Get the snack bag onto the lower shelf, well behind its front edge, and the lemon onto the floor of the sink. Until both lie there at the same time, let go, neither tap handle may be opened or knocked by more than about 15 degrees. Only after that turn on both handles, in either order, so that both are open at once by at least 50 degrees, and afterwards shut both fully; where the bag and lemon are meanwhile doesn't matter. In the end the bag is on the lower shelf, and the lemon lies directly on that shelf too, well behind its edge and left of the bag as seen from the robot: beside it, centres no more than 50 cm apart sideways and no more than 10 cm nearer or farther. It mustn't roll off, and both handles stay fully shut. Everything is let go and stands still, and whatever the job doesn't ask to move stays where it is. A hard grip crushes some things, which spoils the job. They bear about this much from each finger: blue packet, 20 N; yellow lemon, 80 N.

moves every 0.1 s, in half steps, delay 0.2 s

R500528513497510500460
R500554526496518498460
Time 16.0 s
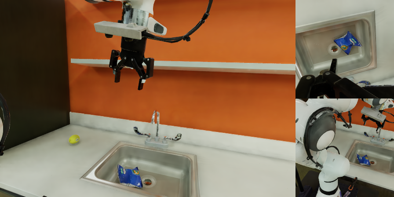C510 R486516369488598518410482540087e422446262

R502572536496524498460
R503584543495530496460
R503588546495532496465
R504590548495534496475
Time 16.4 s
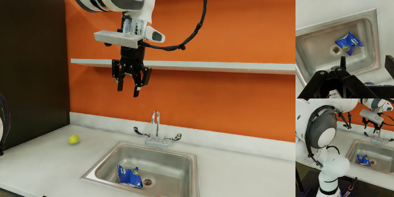C510 R486522372489598517413482546059e422445264

R505568536496528498486
R505568536496528498500
R508570539499530498500
R506580544498534497500
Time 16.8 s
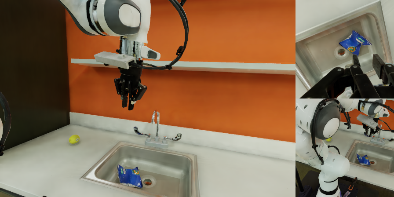C510 R485535378492599514420485558028e424442272

R504564535499528498500
R505568536496528498500
R506572541496530498500
R507582545496534498500
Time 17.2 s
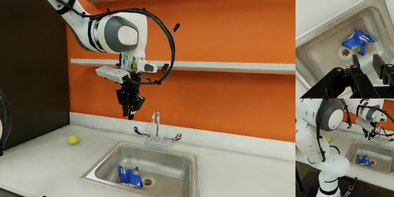C510 R485545383495599513427487568029e427440280

R505568536498528497500
R507570538496528498500
R506574541496530498500
R507580545498534497500
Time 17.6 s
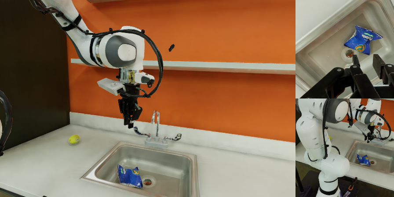C510 R485556388497599511437490577029e430439289

R508566539499528498500
R507570542497528500500
R510572545497530500500
R510578553496532498500
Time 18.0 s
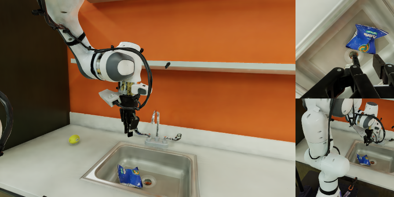C510 R485567392500600509447492584029e433440300

R508564547498526497500
R508570549498528497500
R509574551498530497500
R509582554496532498500
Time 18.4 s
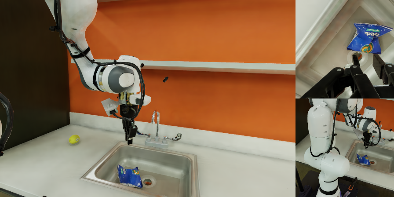C510 R485577396501600506458495591029e437442311

R507566548496524498500
R506572551498522497500
R508576552498524497500
R506584554496526495500
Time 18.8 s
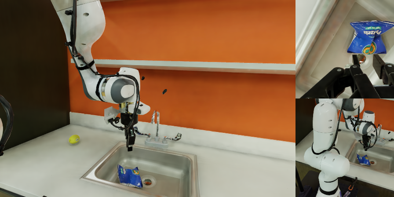C510 R485588401502600504470497595029e440445322

R505568546498520497500
R505574546499516496500
R508576547499514496500
R507578545500514497500
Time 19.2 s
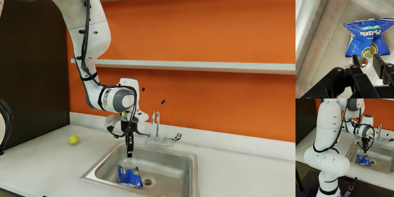C510 R485598406503600501479499598029e443451333

R507572542500512497500
R507564538500510497500
R504554535502508499500
R502544532502506499500
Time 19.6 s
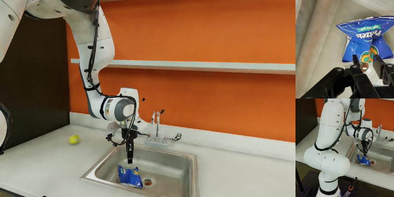C510 R486609409504600500484501599029e445457342

R502534529504506499500
R501528527504506499500
R501522524504504499500
R500520523
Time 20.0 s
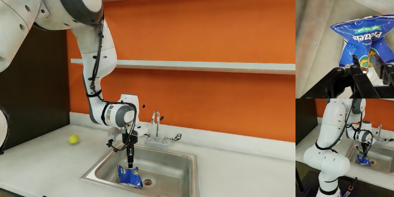C510 R486615411504600499485501599029e447462347

R500520523
R500520520
R500516520
R501512517
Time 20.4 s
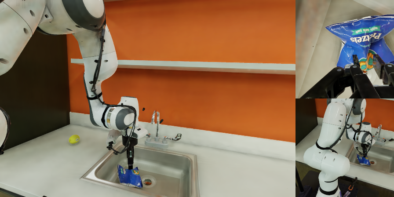C510 R486618413504600499485501599029e447464349

R501506517
R501502514503506500500
R501500514503506500500
R500500513
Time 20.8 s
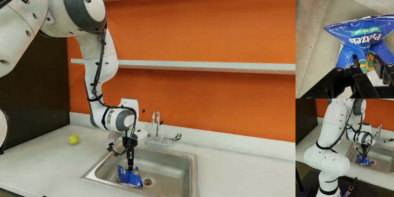C510 R486620413504600499485501599029e448466350

R499502511
R498502507
R500502503
hold
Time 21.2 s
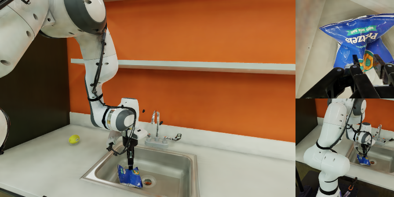C510 R486620415504600500487500599029e448466350

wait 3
R501520502
R502540503
R502554503
R502562503
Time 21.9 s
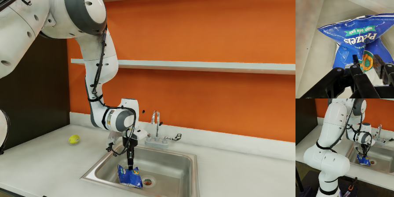C510 R486621415504600501488500599029e448467351

R502560503
R504554505
R504536505
R504522505
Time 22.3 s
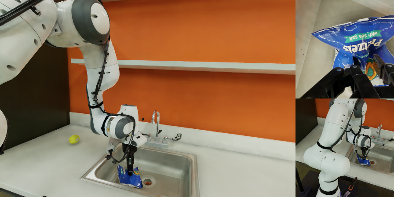C510 R486629415505600500488500599029e449472355

R502514503
R503514500
R502514499
R502514499
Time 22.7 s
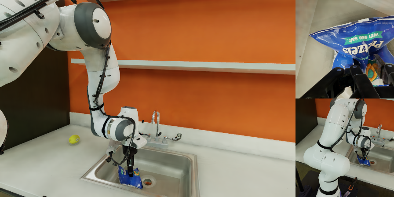C510 R486631415505600500488500599029e450474356

R502514499500500500485
R502512499500498500485
R502508499500498500487
R500506500
R499504498
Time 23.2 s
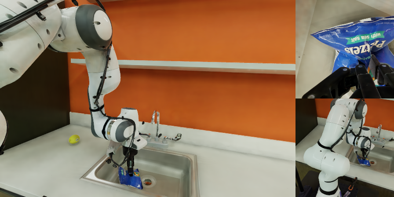C510 R487632415505600501488500599015e450475357

R499504498
R499468498
R499432498
R501392494
R500354487
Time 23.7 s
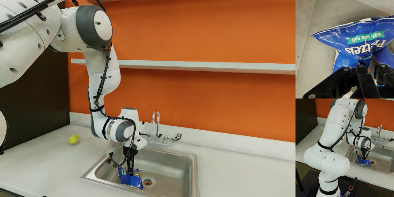C510 R487631416505600501488499599014e450474356

R501330472
R496358462494498502500
R493358452493496500500
R490368447493496500500
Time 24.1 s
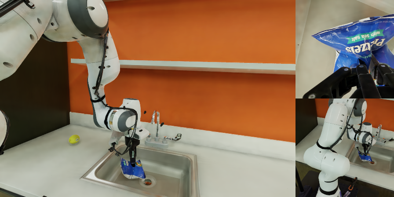C510 R489618419505600503489497599014e448467351

R491366446493494500500
R488394451493496500500
R486424455493496500500
R484452459493496500500
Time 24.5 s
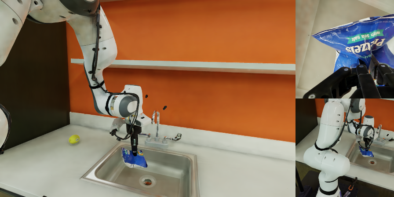C510 R491603417505600503490497599014e445458342

R483470462493496500500
R486476465493496500500
R489474473496496501500
R493476485
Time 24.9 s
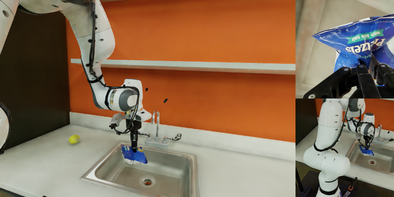C510 R490598415505600502489498599014e444454338

R497482492
R499490498
hold
R502506503
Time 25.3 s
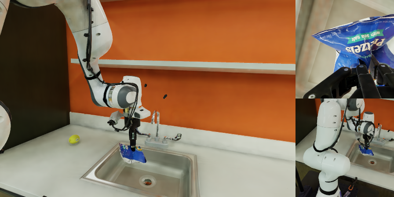C510 R489595412504600501488500599014e442452335

R502506503
R504506505
R504506505
R504506505
R504506505
R504506505
R504504505
R505502506
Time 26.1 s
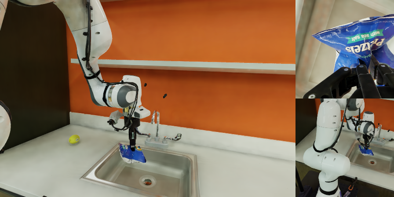C510 R488594411504600501487500599014e442452334

R503500508
R503500508
R504500505
hold
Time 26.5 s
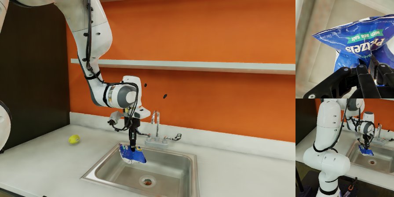C510 R489595412504600500487500599014e442452335

hold
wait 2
R497466502504488495500
R493430508508476491500
R490392510512464486500
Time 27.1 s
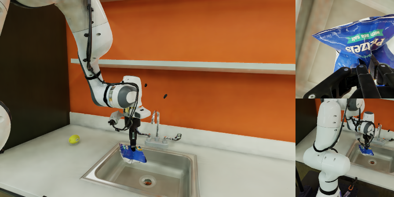C510 R489595412504600501487500599014e442452334

R483364508517456482500
R474352500517452482500
R469350489517450482500
R466354486515450481500
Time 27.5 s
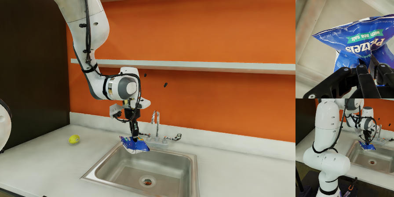C510 R490582417511599507470496595014e440448328

R467358483514450482500
R468358484514450482500
R468358484514450482500
R468352484512450483500
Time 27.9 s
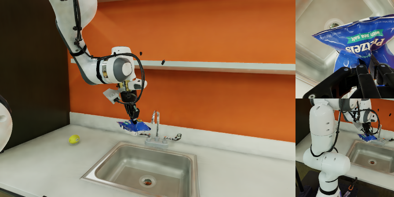C510 R488560420517596520446492584014e435442312

R467348483511452481500
R468344484509456483500
R469342486509458485500
R471340489507462487500
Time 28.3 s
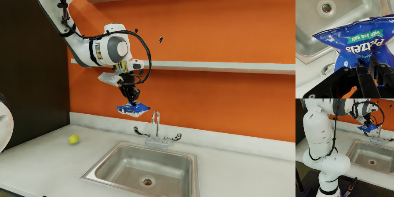C510 R486538421520593532427492568014e432439297

R474340492506466488500
R474342495505472491500
R474342500504474492500
R474344502504476495500
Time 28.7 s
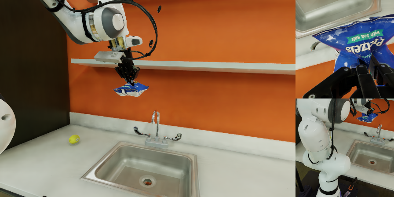C510 R483514422521589541415495553014e430440285

R475344504502478496500
R478344507502478496500
R479346511502480496500
R485356537502480496500
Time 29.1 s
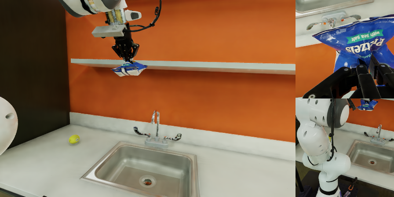C510 R481490423520586546410498543014e429440279

R491366560500482497500
R502408584499486498500
R511448603497490500500
R517478613496494501500
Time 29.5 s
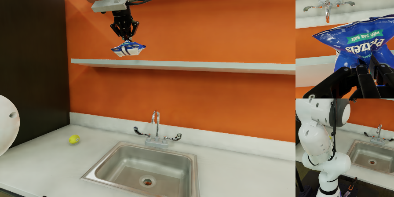C510 R479468426518584551406499534014e430440282

R514492590494496499500
R514496587
R512496587
R514496593
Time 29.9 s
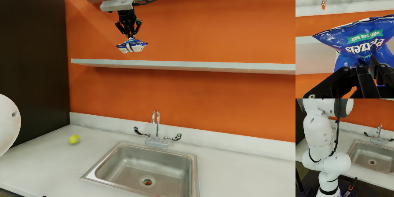C510 R482464440517584552405500532014e432439296

R511496577
R514498580
R515498585
R516498589
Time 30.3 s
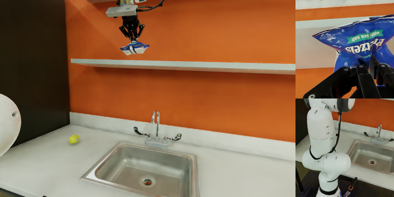C510 R484465452517584551405500531014e433441309

R514498577
R514506567
R514512557
R514514547
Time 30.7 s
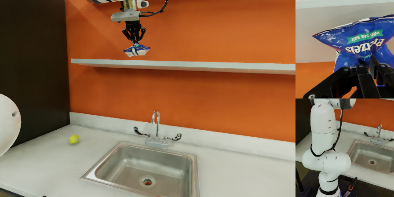C510 R486466463517584551405500531014e434444321

R514514537
R511510527
R507508519
R505508514
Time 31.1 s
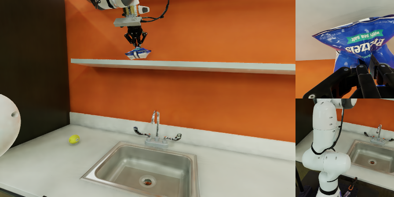C510 R487469470517584551405501531014e435447328

R505510509
R505512506
R506512508
R505510506
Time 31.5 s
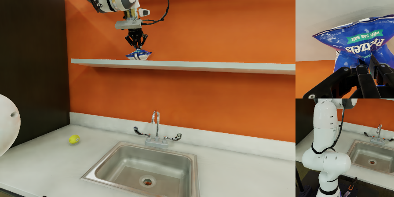C510 R488471472517585550405501531014e436449331

R505506506
R504500505
R504498505
R504498505
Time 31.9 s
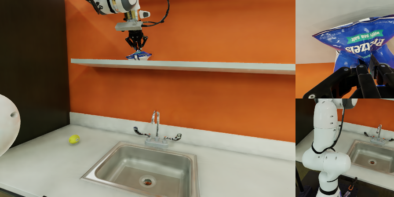C510 R488473473517585550405501531014e436449331

R504498505
R504498505
R502498503503500500540
R501498504503500500540
R500498503501500502540
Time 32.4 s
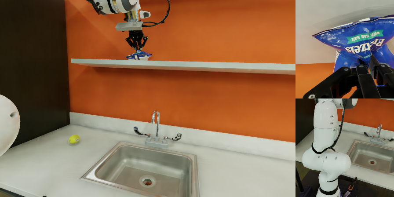C510 R489473473516585550405500531015e436449331

R498500501500500500540
R498500501500500500540
R500502500500500500540
R500500500500500500532
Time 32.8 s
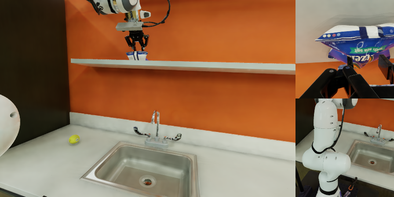C510 R489473473516585550405500531050e436449332

R500500500500500500522
R500500500500500500513
hold
hold
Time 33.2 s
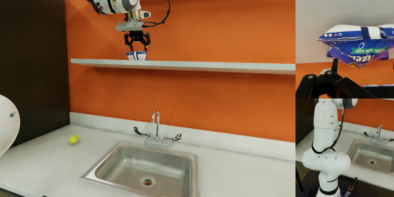C510 R489473473516585550405500531086e436449332

hold
R490466475
R482434448
R475438418
R467456392
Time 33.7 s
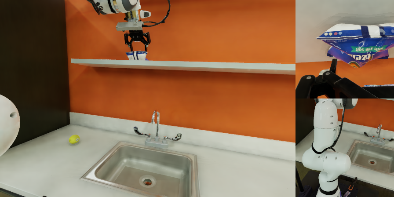C510 R489471473516584551405500531087e436449331

R463482377494500502500
R464506394491502502500
R459530395492502503500
R455546396492502503500
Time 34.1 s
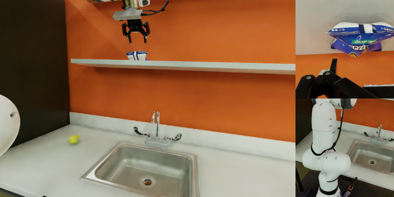C510 R487461464517583553405500530087e435445322

R453556393494504502500
R458548409
R450560425497502502500
R441574440495502504500
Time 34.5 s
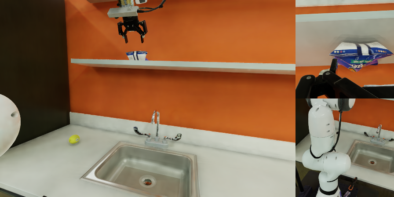C510 R483465453516585551404501529087e433441310

R435588449494500505500
R445574459495502504500
R447574468494502502500
R448576475494502502500
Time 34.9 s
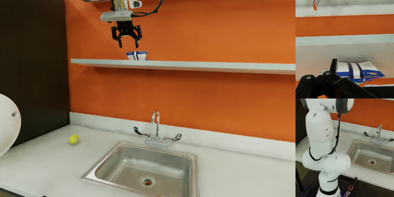C510 R476474447514586549404500527087e432440302

R443584481494502502500
R451572482
R449574484494502502500
R448576485494502502500
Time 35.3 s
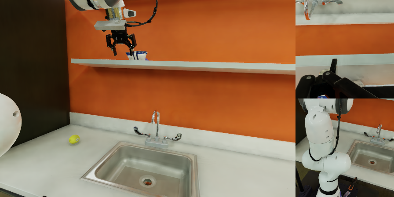C510 R469484446512588546403500526087e431439300

R443582486494500502500
R452568487
R451572489494502502500
R450576491493502500500
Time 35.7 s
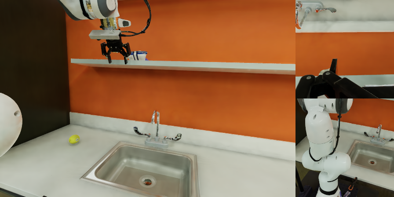C510 R462494446510589544403499523087e430439300

R447584493493502500500
R455572494493502500500
R454574495494502502500
R454576495494502502500
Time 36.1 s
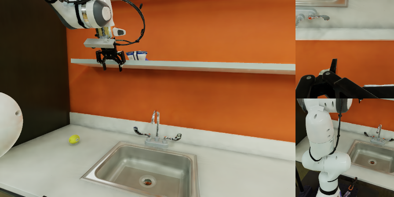C510 R455504447508591541402499522087e430440302

R446584496494502502500
R452572494494502502500
R451574495494502502500
R448576495494502502500
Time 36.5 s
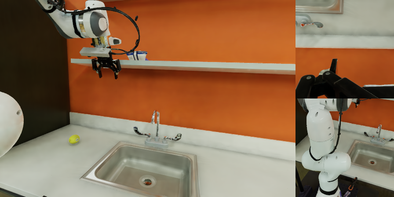C510 R449514448507592538402499520087e429440305

R444582496494502502500
R452570494494502502500
R451572495494502502500
R451574495494502502500
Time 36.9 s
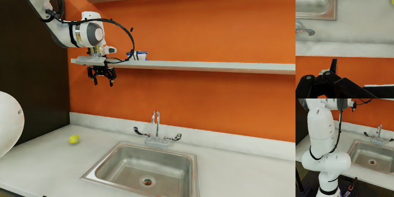C510 R442525449505593535402499518087e429441309

R444582496492500503500
R451570495494502502500
R448572495492502503500
R446574496494502505500
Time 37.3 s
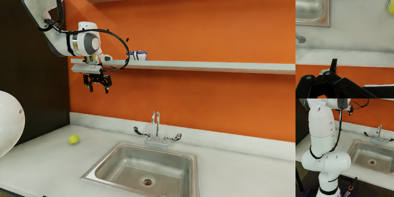C510 R436535449504595532401499516087e428442314

R441582495494502505500
R450568494495502504500
R450572494494502502500
R448574495492502503500
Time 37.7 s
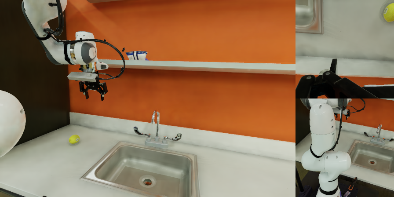C510 R429545450502596529401498514087e427443319

R441580495492502503500
R449566496494502505500
R449568499494502505500
R447570500494502505500
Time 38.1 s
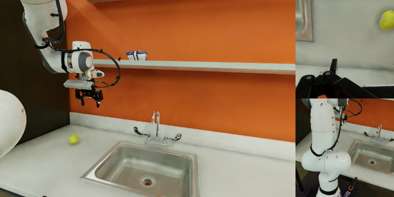C510 R422556451501597526401498512087e425445325

R442576504492502503500
R450564503494502502500
R448568505494502502500
R446570506494502502500
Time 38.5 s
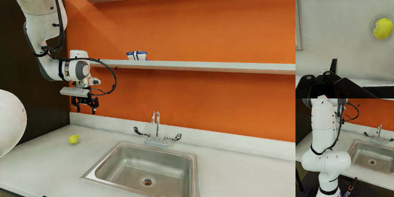C510 R416566451499597523401496510087e424448331

R441578505494502502500
R451564505494502502500
R448568505494504502500
R448568508496504501500
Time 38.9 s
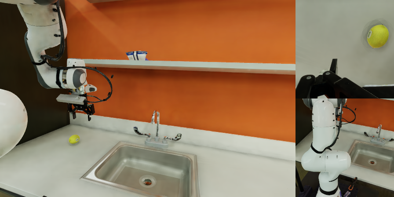C510 R409576452498598520400496508087e422452338

R446570506
R448564505496504501500
R455556504
R462544504
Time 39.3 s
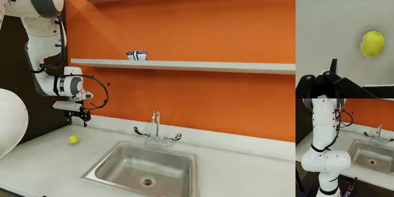C510 R402586453496598518400495508087e419457345

R470536503
R473530501
R477524500
R479520499
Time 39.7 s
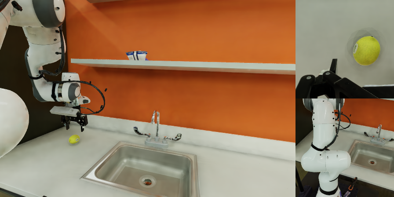C510 R398593454496599516400495507087e417461349

R480518497
R480516497
R480518497
R484514495
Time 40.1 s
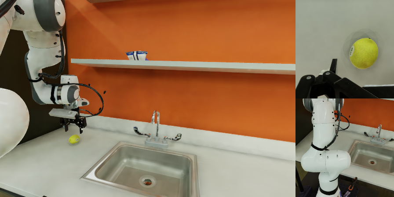C510 R396596454496599516400494508087e416463351

R486510495
R491506495
R494502495
R494500495
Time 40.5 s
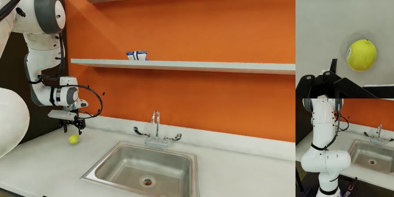C510 R394598454495599516400494508087e416465352

R494500492
R495500494
R501500494
R504500495
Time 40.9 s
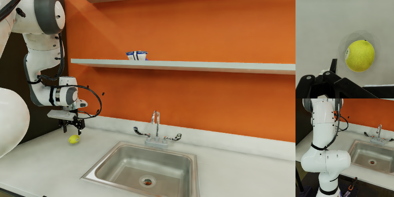C510 R393598454495599516401494509087e415465352

R506500495
R506500495
R504500495
R502500496
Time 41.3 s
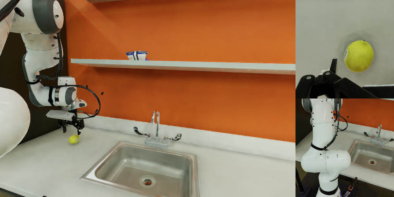C510 R393598454496599516401495510087e414465352

R500500497
R500498497
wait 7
R503512510
R504526522
R506528524
R504538528
R502544529
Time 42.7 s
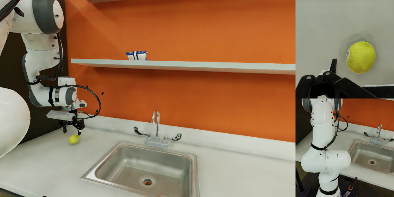C510 R393599454497599516401495510087e414465352

R500546530
R499538528
R501534527
R501532527
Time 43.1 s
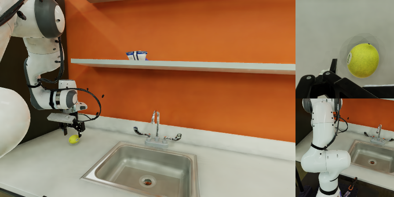C510 R394603455497599516401495510087e414467354

R501532524
R501532524
R501534524
R501528524
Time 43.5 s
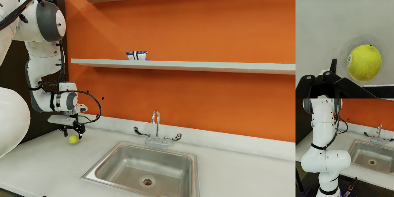C510 R394606455497599516401495510087e414469356

R501524522
R501518522
R501516522
R503514520
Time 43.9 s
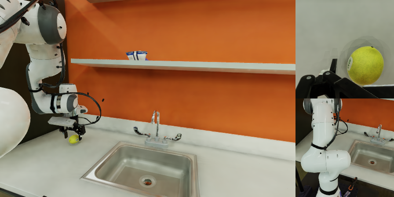C510 R393608456497599516401495510087e413471357

R502514519501500502460
R502514516501498502460
R501512512500498500460
R498508507500498500460
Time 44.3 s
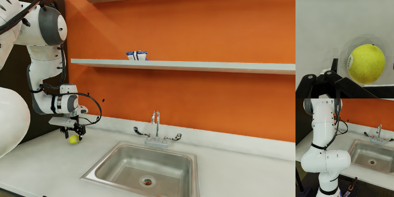C510 R394609457497599517401495510079e413472358

R497502502500498500460
R496498498500498500460
R498500497498498501460
R498498497498498501460
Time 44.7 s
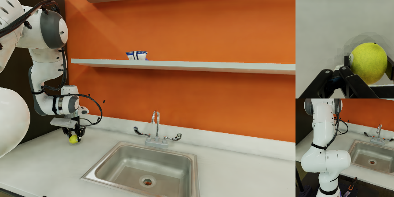C510 R394610459497599517401495511054e414473359

R498498497
R498498497
R498498497
R499500496
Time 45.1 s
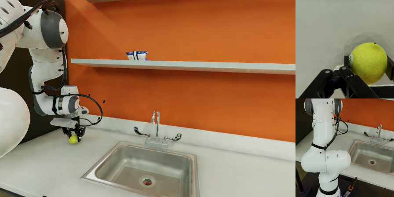C510 R394610459497599517401495509054e414473359

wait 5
R523466487
R544434479
R568424467
R583422454497504500490
R586430444497504500490
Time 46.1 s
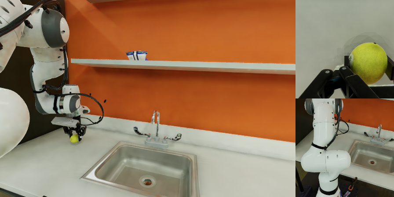C510 R397608459497599517401495509054e415472358

R586452438494506499490
R585470437494506499490
R586482438494506499490
R562488450494506499490
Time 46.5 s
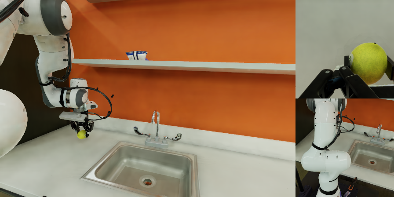C510 R410600455497599516401496512054e421465353

R565488453497506500490
R567486453497506500490
R579486449496506498490
R565484460497506500490
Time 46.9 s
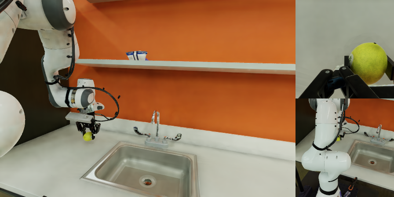C510 R421600449498599513401496515054e425462351

R569484459497506500490
R573484457497506500490
R581486450496506498490
R564484458496506498490
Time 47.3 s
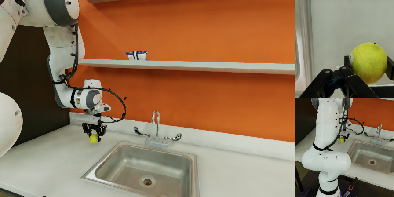C510 R432601444498599511402496517054e429461349

R565484457496506498490
R570484456496506498490
R579484452496508498490
R564484458497506500490
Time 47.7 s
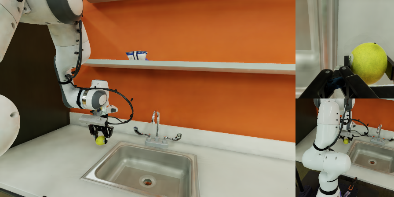C510 R442601440499600509402498520054e432459347

R567486459497506500490
R570490456496506498490
R579492452496506498490
R562490460496506498490
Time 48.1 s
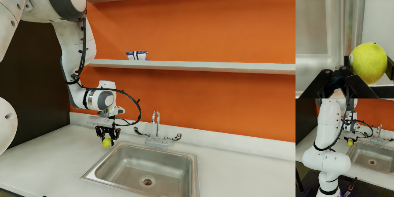C510 R453602435500600507403498523054e435459346

R561502461497506500490
R562514462
R569526459497504500490
R557524469
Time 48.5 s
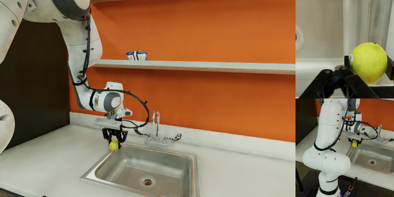C510 R463603430500600505403499525054e439459345

R554540476
R549554482
R555568486
R545554493505502496490
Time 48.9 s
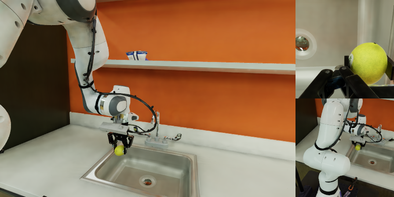C510 R471608424500600502404499526054e442460346

R546560497505502496490
R544566501505502496490
R545572503506502498490
R539560505506502498490
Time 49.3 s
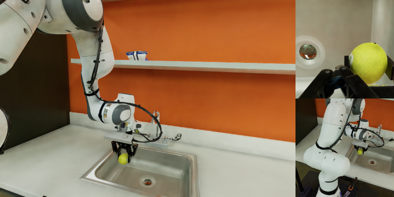C510 R477617420500600501404499527054e446465350

R530560510506502498490
R524554514508502497490
R516548518508500497490
R513544517506500495490
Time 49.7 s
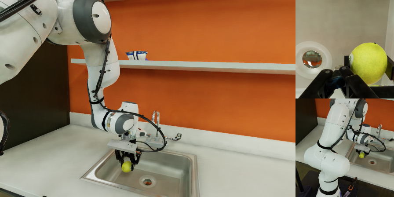C510 R482626418499600500404499527054e450471354

R512536516506500495490
R514528515506502495490
R514522515505502496490
R511518514506502498490
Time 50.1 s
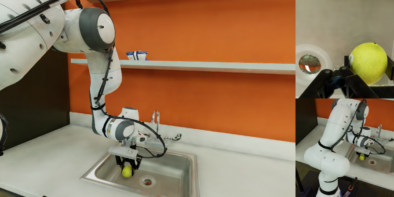C510 R482633418500600501404499527054e452476357

R511518514506502498490
R511518514508500497490
R513516513506500495490
R513510513506500495490
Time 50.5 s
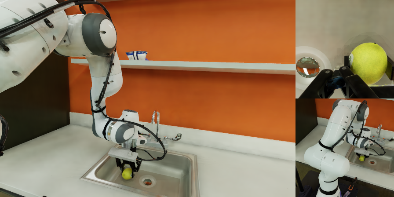C510 R482636419499600501404499527054e453478358

R510506513505502496490
R510500513505502496490
R510500513505502496490
R510500513505502496490
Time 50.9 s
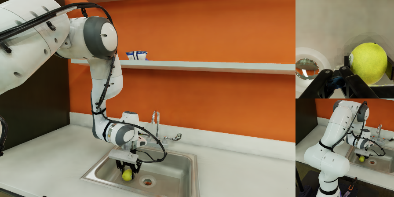C510 R483638419499600501404499527054e453480359

R510500510505502496490
R509500508505502496534
R506500505503500498534
R504500502502500499534
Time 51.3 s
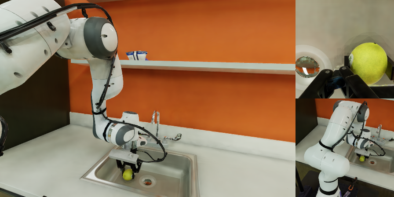C510 R483638420500600502404499527054e454480359

R503500500502500499526
R502502499500500500517
R500502497500500500507
hold
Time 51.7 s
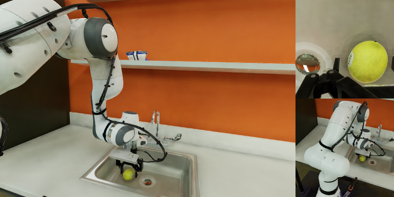C510 R484637421501600504404500528084e454480359

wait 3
R502456499
R502414499
R498368504505510496472
R493336500508520497472
R483336498512532496475
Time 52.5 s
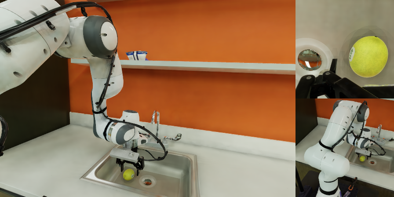C510 R485634423502600506404500528086e453478358

R473350498514542495486
R468368497516548495500
R470380500518552494500
R472386506521552494500
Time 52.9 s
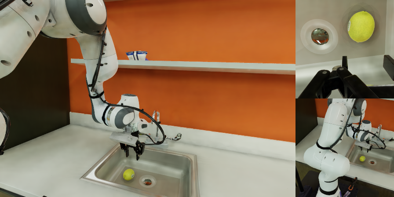C510 R487613427507599514409501541059e447465350

R476390511522554493500
R481396540524552492500
R483404569524552492500
R485430585519542495500
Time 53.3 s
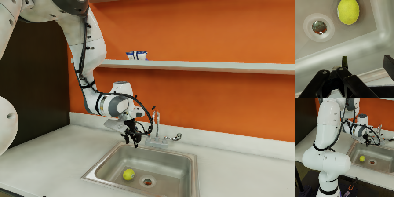C510 R486597431516596522422499562059e437457344

R491454593515532496500
R499472594509526495500
R508490572504520495500
R507496575502520496500
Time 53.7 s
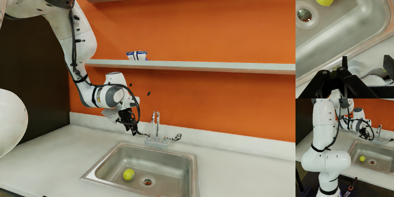C510 R483585443523593530435492575059e429456344

R507496581502520496500
R505492592502522496500
R503494576500518497500
R509514574499516498500
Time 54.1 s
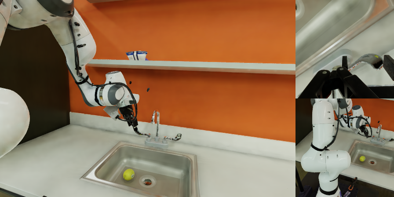C510 R485582455527591532441489580059e426461349

R515532572499516498500
R524558554499514498500
R529580538497512500500
R539576508496508501500
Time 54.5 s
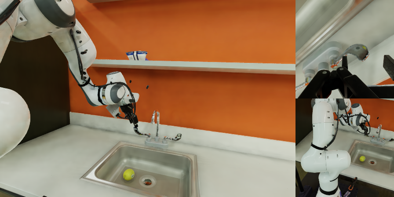C510 R486583465531589533445488583059e425467355

R546562487497506502500
R537534463496496501500
R523512444493486500500
R513498429487476500500
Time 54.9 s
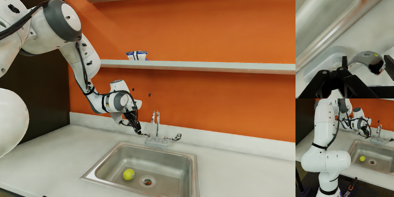C510 R492594466533590530448491585059e426474361

R507492414484470499500
R513486406483468501500
R521484406483466501500
R531484413483464501500
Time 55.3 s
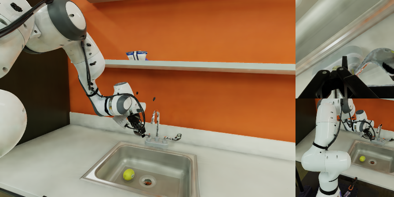C510 R497596458532591528440496580060e431472359

R537484423483464501500
R521484446487472500500
R505486464491482502500
R455464464494490502500
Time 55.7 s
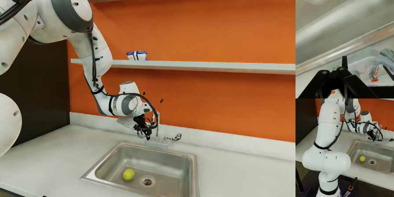C510 R504595448528592526428503569060e437467354

R414442460495496504500
R403420443498490504500
R407408428498484504500
R462428421499476506500
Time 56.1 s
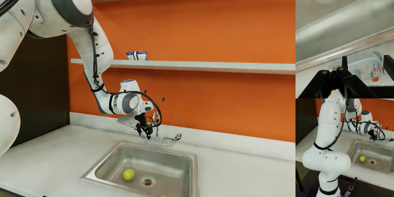C510 R502592445528592526424504565060e438463350

R516452419499466506500
R543474431498466504500
R564486443500462503500
R567492453501460502500
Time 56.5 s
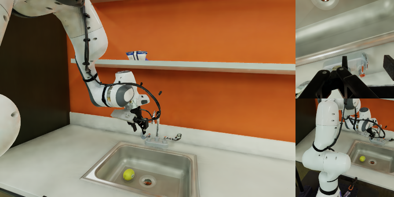C510 R497583438523593530416503555060e439455340

R553492464502462503500
R560490474502460503500
R565486483504456502500
R554488491502460503500
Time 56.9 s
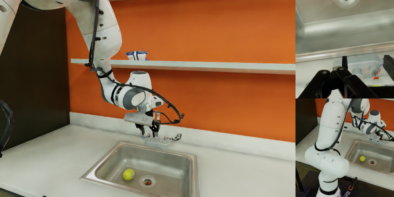C510 R509583430516593533408502539060e449454334

R560494506501458502500
R564498521501454502500
R553500530501460502500
R557502542502460503500
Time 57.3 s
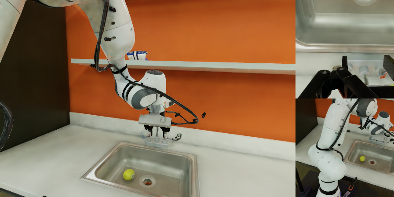C510 R521581427511592537402503521060e458455330

R562502554503460500500
R556502556504462502500
R562502561503460500500
R569502563503456500500
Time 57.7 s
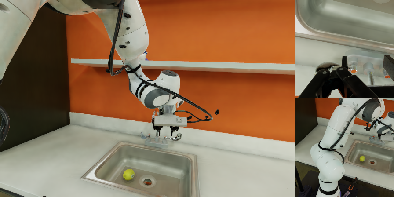C510 R531581430506592540400505502060e466459330

R566502560502460499500
R572502561502458499500
R575502561503456498500
R568502559503460498500
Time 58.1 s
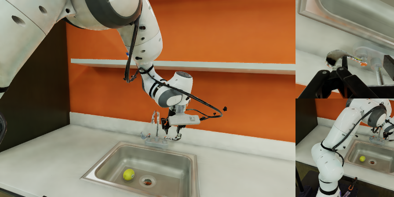C510 R541581437500591542402507484060e474467332

R566516560503460498500
R562532564502462499500
R537554557500472500500
R516574551500482500500
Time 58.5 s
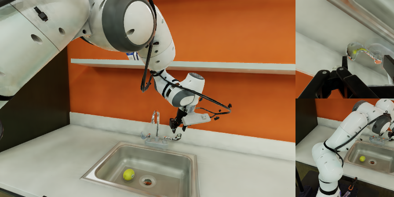C510 R550582444494590543407510466060e481477335

R484572535498490501500
R458562525497492500500
R447532500496502501500
R445508474492510503500
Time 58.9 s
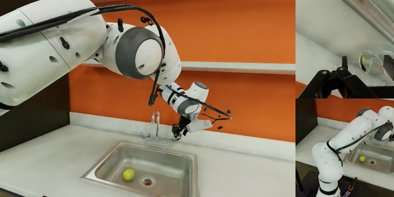C510 R552592449490589544410510458060e486488339

R438494449488520507500
R433482433486528511500
R441478440487524510500
R432478444487522510500
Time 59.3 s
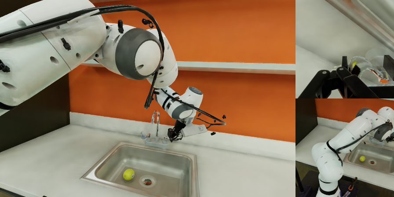C510 R547597448490590543408508462060e485487339

R432480451488522507500
R433482456488522507500
R443484463489518506500
R447484470489516506500
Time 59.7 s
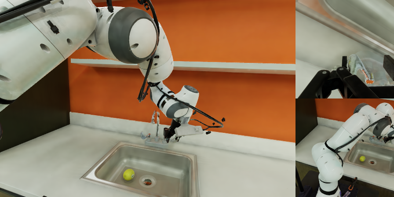C510 R541596443490591540404502471060e482480337

R453484475491516505500
R457484480491516502500
R459486483491514502500
R461486485491512502500
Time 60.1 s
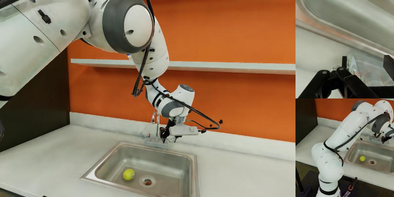C510 R536596440490592539403499478060e479476336

R462484487492512503500
R463484485492512503500
R470484488494510502500
R476486488496508501500
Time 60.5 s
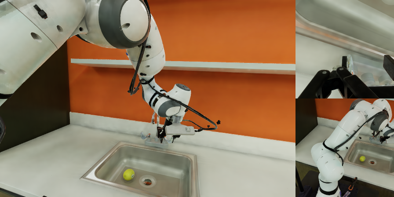C510 R532596439490592537402497482060e477474337

R480486490494506499500
R483486491494506499500
R483486491494506499500
R483486491496506501500
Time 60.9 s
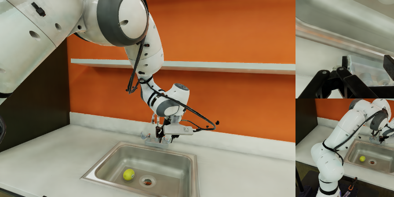C510 R531596439490592537401496484060e476473337

R485488491
R490490493
R496494495
R499500498
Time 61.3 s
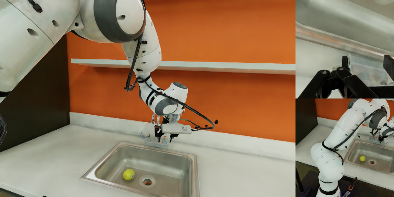C510 R529594438491593536401496486060e475471337

hold
R501504502
R501504502
R501504502
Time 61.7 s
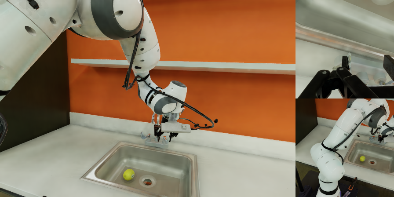C510 R529593437491593535401496487060e474470336

R501504502
R501504502
R501504502
R501504502
R501504502
R530504507
R561506511
R564504514
R579504520502492499500
R587504524503484498500
R578504523505482496500
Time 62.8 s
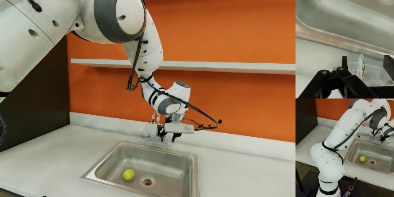C510 R534594437492593535401496488060e476472337

R584502531509472493500
R587502541511460489500
R571500539510466490500
R565498545511468491500
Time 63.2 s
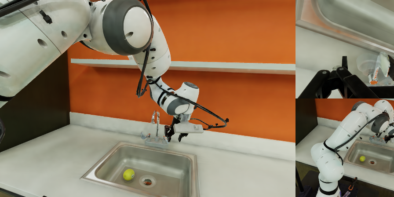C510 R544594440492593537402499481060e480478338

R562498551513468490500
R556496553513468490500
R552496551513470490500
R541498544511478494500
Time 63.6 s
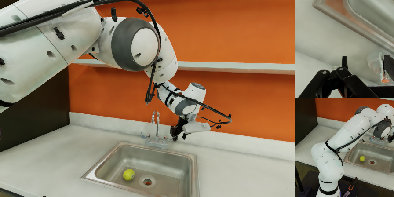C510 R552594445491592539406505467060e484486340

R535498539508484497500
R530498532506490498500
R528498529504492499500
R525498526503494498500
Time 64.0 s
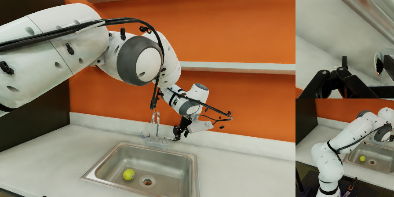C510 R555593450490591541409509459060e486492341

R524498524503494498500
R521498521503496498500
R521498521505496496500
R522466496505498496500
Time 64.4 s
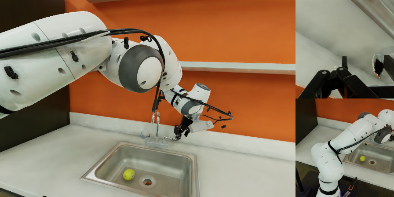C510 R556594452488590541410508457060e487496342

R521434471505498494500
R503422452504506495500
R480414432503514498500
R462430431501516502500
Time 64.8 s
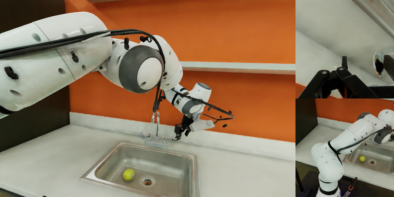C510 R558591451489590541410508458060e487494342

R432456431498524504500
R414474435496532505500
R413486443496532505500
R408490440495534504500
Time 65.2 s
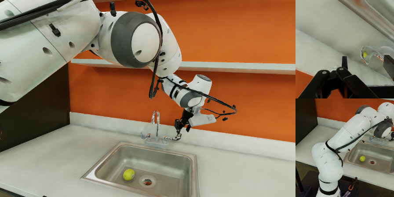C510 R555583445492590543407508465060e484481337

R407488438495538504500
R416486444495536504500
R415484442494538502500
R415484439494540502500
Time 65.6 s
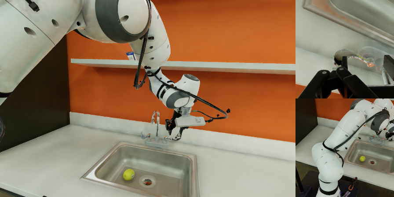C510 R542583439496591542402504481060e477471334

R424484445494536502500
R418484450496538501500
R413484456496540501500
R425484465497536500500
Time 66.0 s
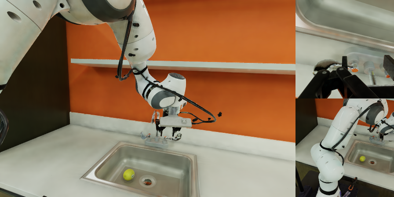C510 R531584433501592539400501499060e468462332

R418484475497538500500
R415484485499542498500
R431484490499534498500
R426484502499534496500
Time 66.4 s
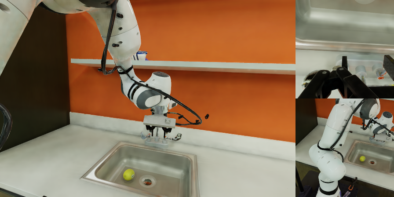C510 R519584430506593537402499518060e459457332

R425486510498536494500
R436486512498532494500
R426488519499534496500
R423488521499538496500
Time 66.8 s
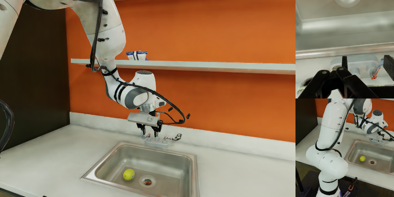C510 R508583432513593533407500536060e450454334

R435488517499534496500
R434496529499536496500
R434506536499538496500
R454510528498530497500
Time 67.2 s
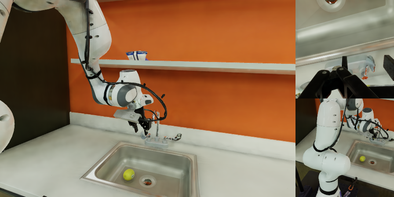C510 R496582436520593529415502552060e440453338

R490534536498520497500
R529550544496512498500
R546550540495508496500
R553558552496504498500
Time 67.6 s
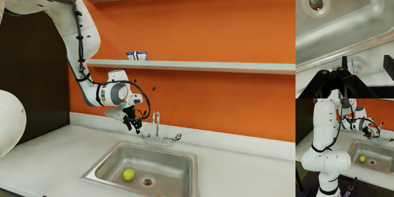C510 R488583440525593527423502564060e432455342

R546564566
R531554560
R499540564500504503500
R468526570502510503500
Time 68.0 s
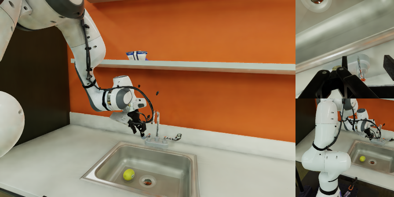C510 R495590446527593526425504566060e434461349

R458514563502510503500
R449508572508522504500
R451504578512532506500
R466504564510526503500
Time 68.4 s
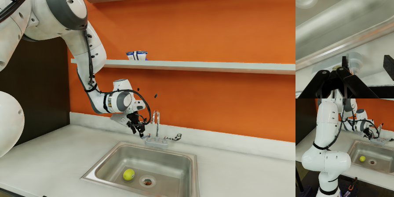C510 R492593454528592527428501569060e433466354

R475506565510526503500
R485508565510528503500
R490508563510528503500
R494508560510526503500
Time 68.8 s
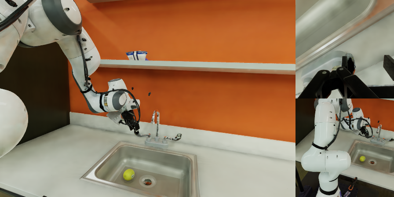C510 R486592462530591530438494579060e427470358

R496508551505516504500
R500510543501510502500
R502510536
R503510533
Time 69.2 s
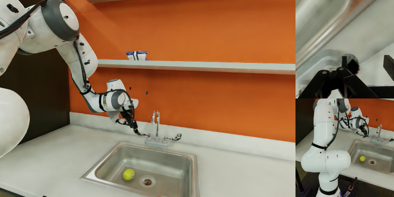C510 R485592469532589532447489584060e424474361

R503510530
R502510529
R502510529
R502510529
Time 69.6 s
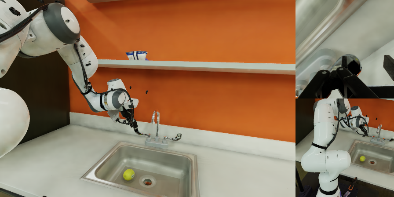C510 R485592472532590530449489585060e424476362

R489476506
R477442483
R473446452497492502528
R470460422491486507528
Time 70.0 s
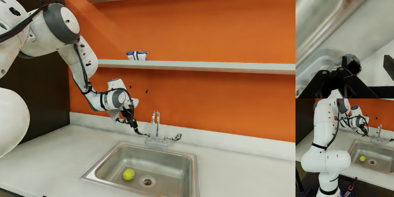C510 R485591472532590530450490586060e424475361

R474484404486482511525
R485514395480476513515
R486534397479472516505
R489546400478470517500
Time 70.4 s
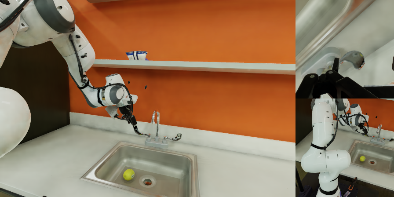C510 R483586465530591529447491584085e423469357

R490536422481474515500
R490536425482474516500
R486538423482472516500
R485544415479470519500
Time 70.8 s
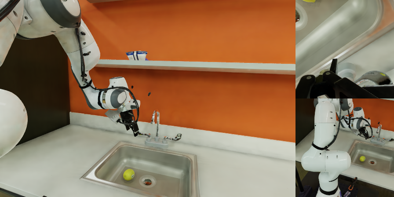C510 R484593452522595523439496579087e429465353

R486532430484476515500
R489534430484476515500
R487536427482474516500
R485544418482472519500
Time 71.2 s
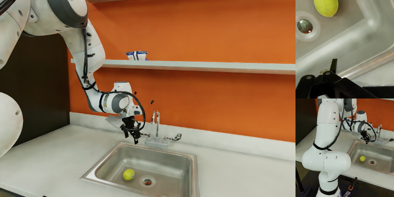C510 R484600442515598516431498572087e435464352

R489534433485476517500
R491542439488480514500
R490550445490482513500
R487560447491484512500
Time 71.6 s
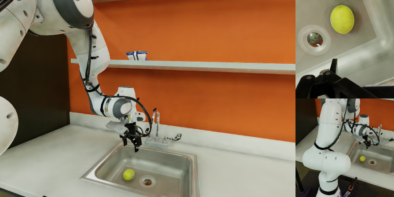C510 R484607432508599510424500565087e439464351

R490560455493486510500
R493556468496490508500
R496550478499492506500
R496542488502494503500
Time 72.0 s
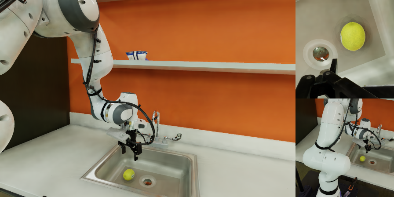C510 R484615424503600505421500561087e443466352

R497536492504494502500
R496530495504494502500
R498526497504494502500
R498524497504494502500
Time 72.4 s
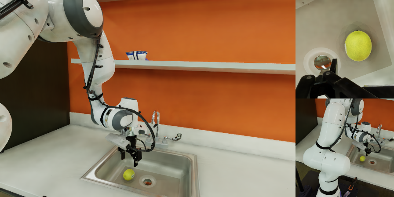C510 R483621421502600504420500561087e445468354

R499524498504494502500
R498524497
R499520498
R498514501
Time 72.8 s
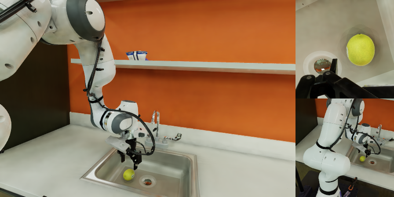C510 R483624419502600504420500560087e446470355

R497508502
R496506505
R496504505
R498504504
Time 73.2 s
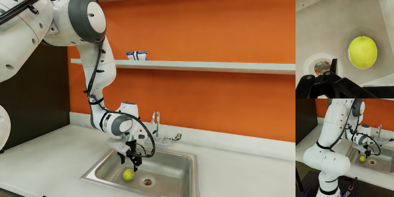C510 R484625419502600504420499560087e446471355

hold
hold
hold
hold
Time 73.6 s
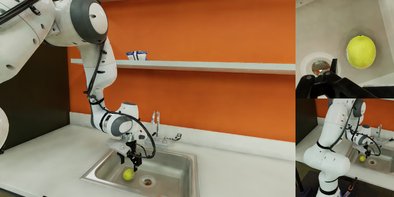C510 R483626419501600505419498558087e447471355

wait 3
R501518502
R501532502
R502534503
R504538505
R506536508
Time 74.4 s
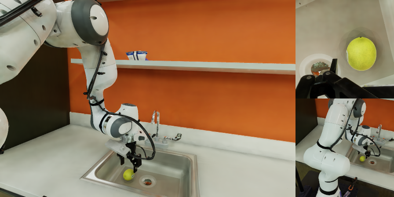C510 R483628419501600505419498558087e448472356

R507534512
R507524512
R507522512
R505520514
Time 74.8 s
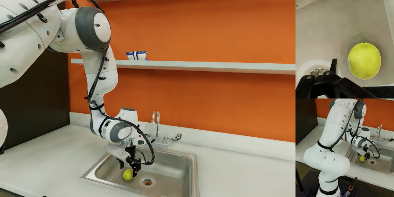C510 R483633418501600505419498558087e449475358

R504520512
R504522512
R506522511
R506516511
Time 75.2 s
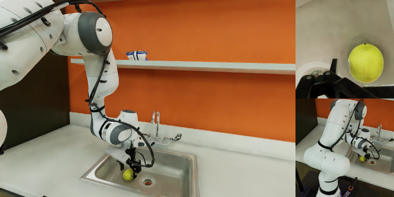C510 R483635419501600505419498558087e450478359

R506512511
R506506511
R503504510
R503502510500500500460
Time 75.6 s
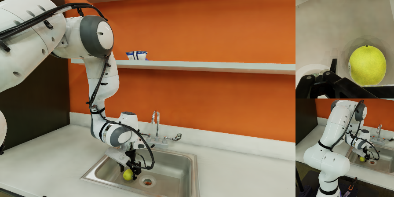C510 R483637419501600505419498558087e450479360

R505504509500500500460
R503504508500500500460
R502504503500500500460
R501502502498500501460
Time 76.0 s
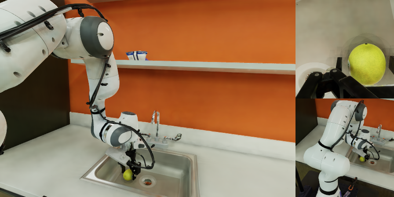C510 R483637420502600505419498558069e450480360

R500500500498500501460
R500502500498500501460
R499502498498500501460
R499502498498500501460
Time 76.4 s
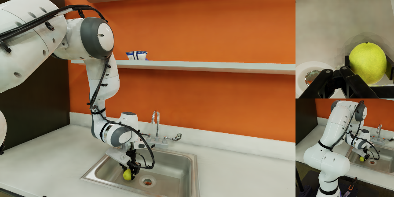C510 R484638420502600506419498558052e450480360

hold
R501460492
R505418486
R506370478
R504332469
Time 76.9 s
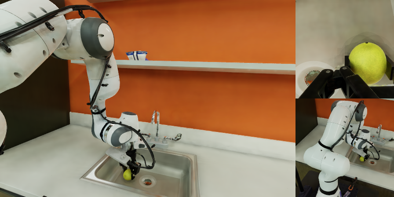C510 R484637420501600505419498558052e450479359

R498358464
R487352460499498498490
R478350459499496496490
R472338466504492495490
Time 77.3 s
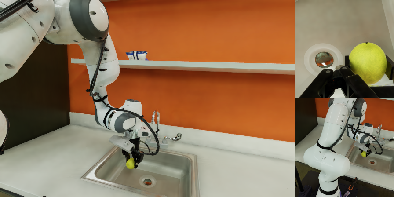C510 R487620421500600507419496559052e448468352

R462326474507490492490
R464368473505494496490
R454370480508494494490
R449370486511490491490
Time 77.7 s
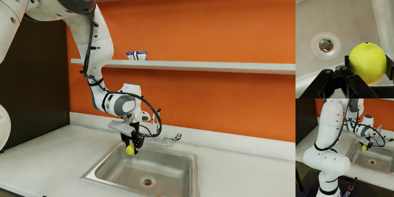C510 R486600421502599510416497554052e443457341

R440358501517486489490
R429348509520484490490
R426342512523484490490
R425342510523484490490
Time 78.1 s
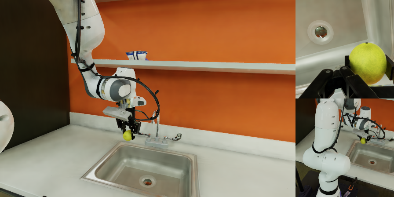C510 R481582425505598517412496547052e438448329

R426344509523484490490
R428348508520484490490
R431348508518484491490
R432350507518486491490
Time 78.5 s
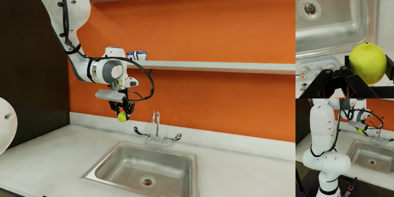C510 R472559432508595530407496537052e433442315

R436348509517488492490
R440346511515490493490
R446344512514492495490
R450344511511492494490
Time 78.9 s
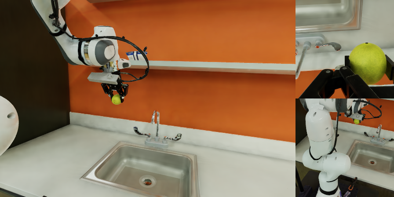C510 R464537436509591540404497528052e431440303

R455344510509494495490
R456344509506496495490
R459344509506498495490
R460344511505498496490
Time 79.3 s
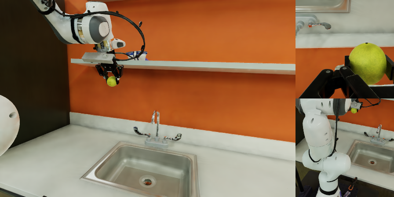C510 R457514440508588546402498522052e429439295

R461344512505500496490
R463344514505500496490
R469350532505500496490
R472358549505500496490
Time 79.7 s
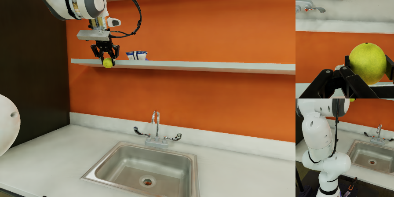C510 R451490442507586550402498518052e428439292

R487406575
R499450597
R507486611
R507502591499506498490
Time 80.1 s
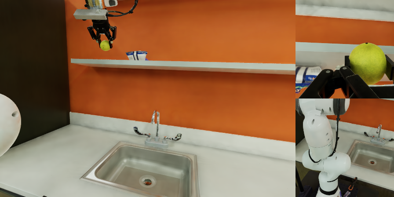C510 R447470448507584553401499515052e428439296

R510508588
R510508585
R514508593
R513504576
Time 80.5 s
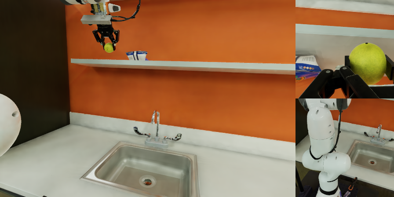C510 R448472461508585552401500515052e429441310

R513510576
R514512570
R512510564
R512510559
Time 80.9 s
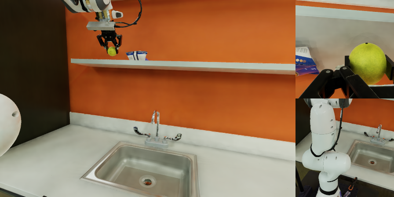C510 R450475472509585552401501515052e430444320

R509502541
R508502529
R506504521
R505506516
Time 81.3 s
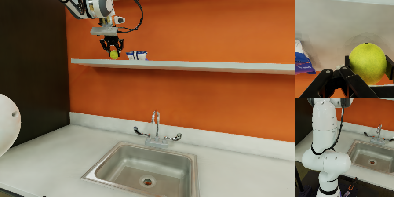C510 R451479480509585552401500516052e430447328

R505506516
R504500512
R504500512
R504502512
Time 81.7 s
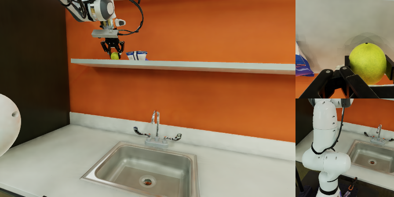C510 R452481482509585551401500516052e431448331

R505504514
R505504514
R504504512
R504502512
R504502512
R504502512
R504502512
R505502509
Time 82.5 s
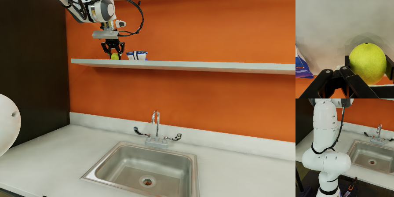C510 R452482482508586551401500516052e431448331

R502504506502502499535
R500504503500502500535
R498504501500502500535
R497500500500502500527
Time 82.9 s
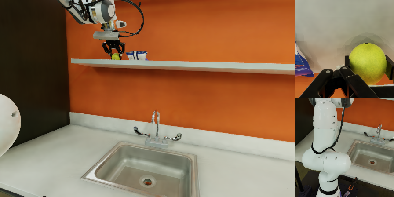C510 R453482484509585552401500517056e431449332

R496494498500502500518
R496490495500500500508
R496490495
R501492494
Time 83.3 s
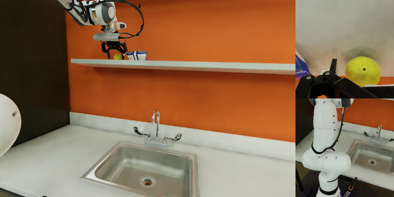C510 R453484484509585552401500517087e431449333

R500496493
R500498493
R500500493
R500500493
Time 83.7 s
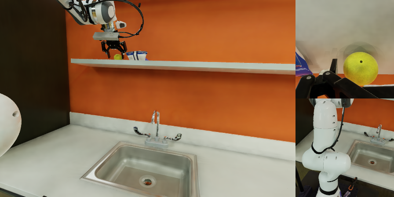C510 R452482484509585553401500517087e431449333

R500502493
R500502493
R500504493
R501504494
R499504496
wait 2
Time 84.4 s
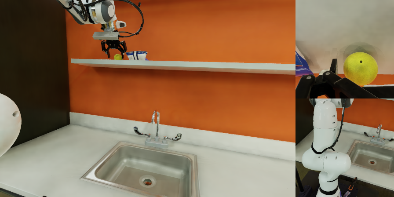C510 R452482484509585552401500517087e431449332

R493470475
R487438450
R488412419500504500500
R495398395502508499500
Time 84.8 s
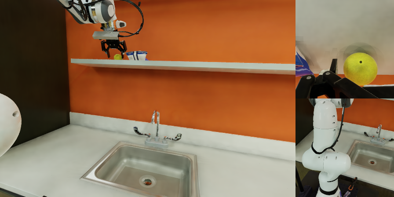C510 R452481483509585552401500517087e430448331

R508414393502512499500
R517438398500514500500
R522462414500514500500
R521480436500512500500
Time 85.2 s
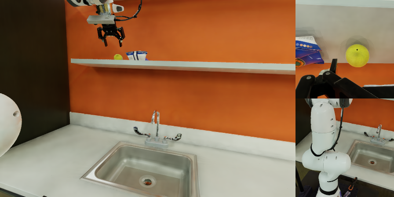C510 R452466470510585552402500520087e430444321

R516486449499510498500
R512490460499510498500
R511490469499508498500
R509490475502506499500
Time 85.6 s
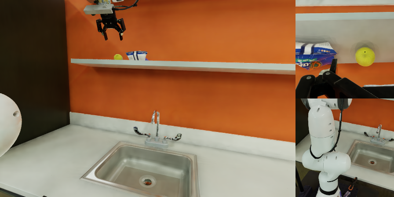C510 R455461459513585551403499526087e429441311

R508490481
R509492483502506499500
R508492484
R508492484
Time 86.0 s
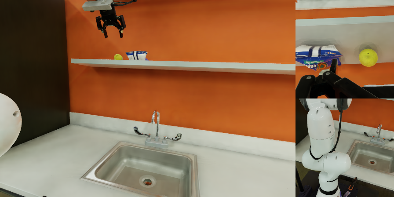C510 R456459455514585551404499528087e429440308

R507492487
R505494491
R505498496
R504500499
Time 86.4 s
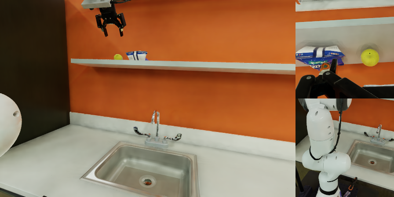C510 R456457452515585551404499529087e429440306

R504502502
R505500504
R504500505
R502498503
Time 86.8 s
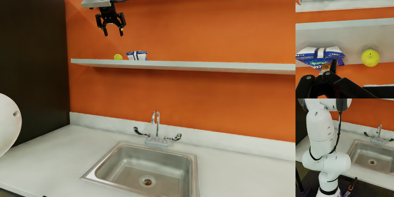C510 R457457452515585551404499529087e429440305

R501498504
R501498504
R499498506
R499498506
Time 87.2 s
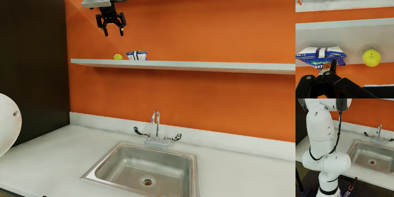C510 R457457451516585550405500530087e429440305

R499498506
R501498504
R501498504
R502498503
R501498504
R501500504
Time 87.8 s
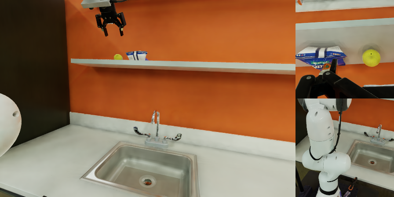C510 R457457451516585550405500530087e429440305

R501500504
R501500504
R501500504
hold
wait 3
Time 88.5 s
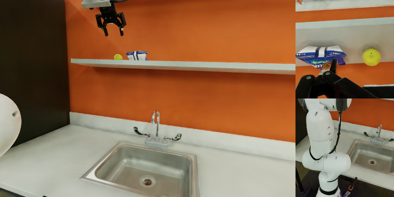C510 R457457452516585551405500530087e429440305

hold
hold
hold
hold
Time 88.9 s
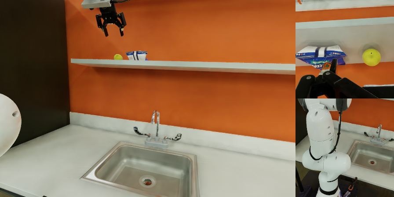C510 R457457452516585551405500530087e429440305

done
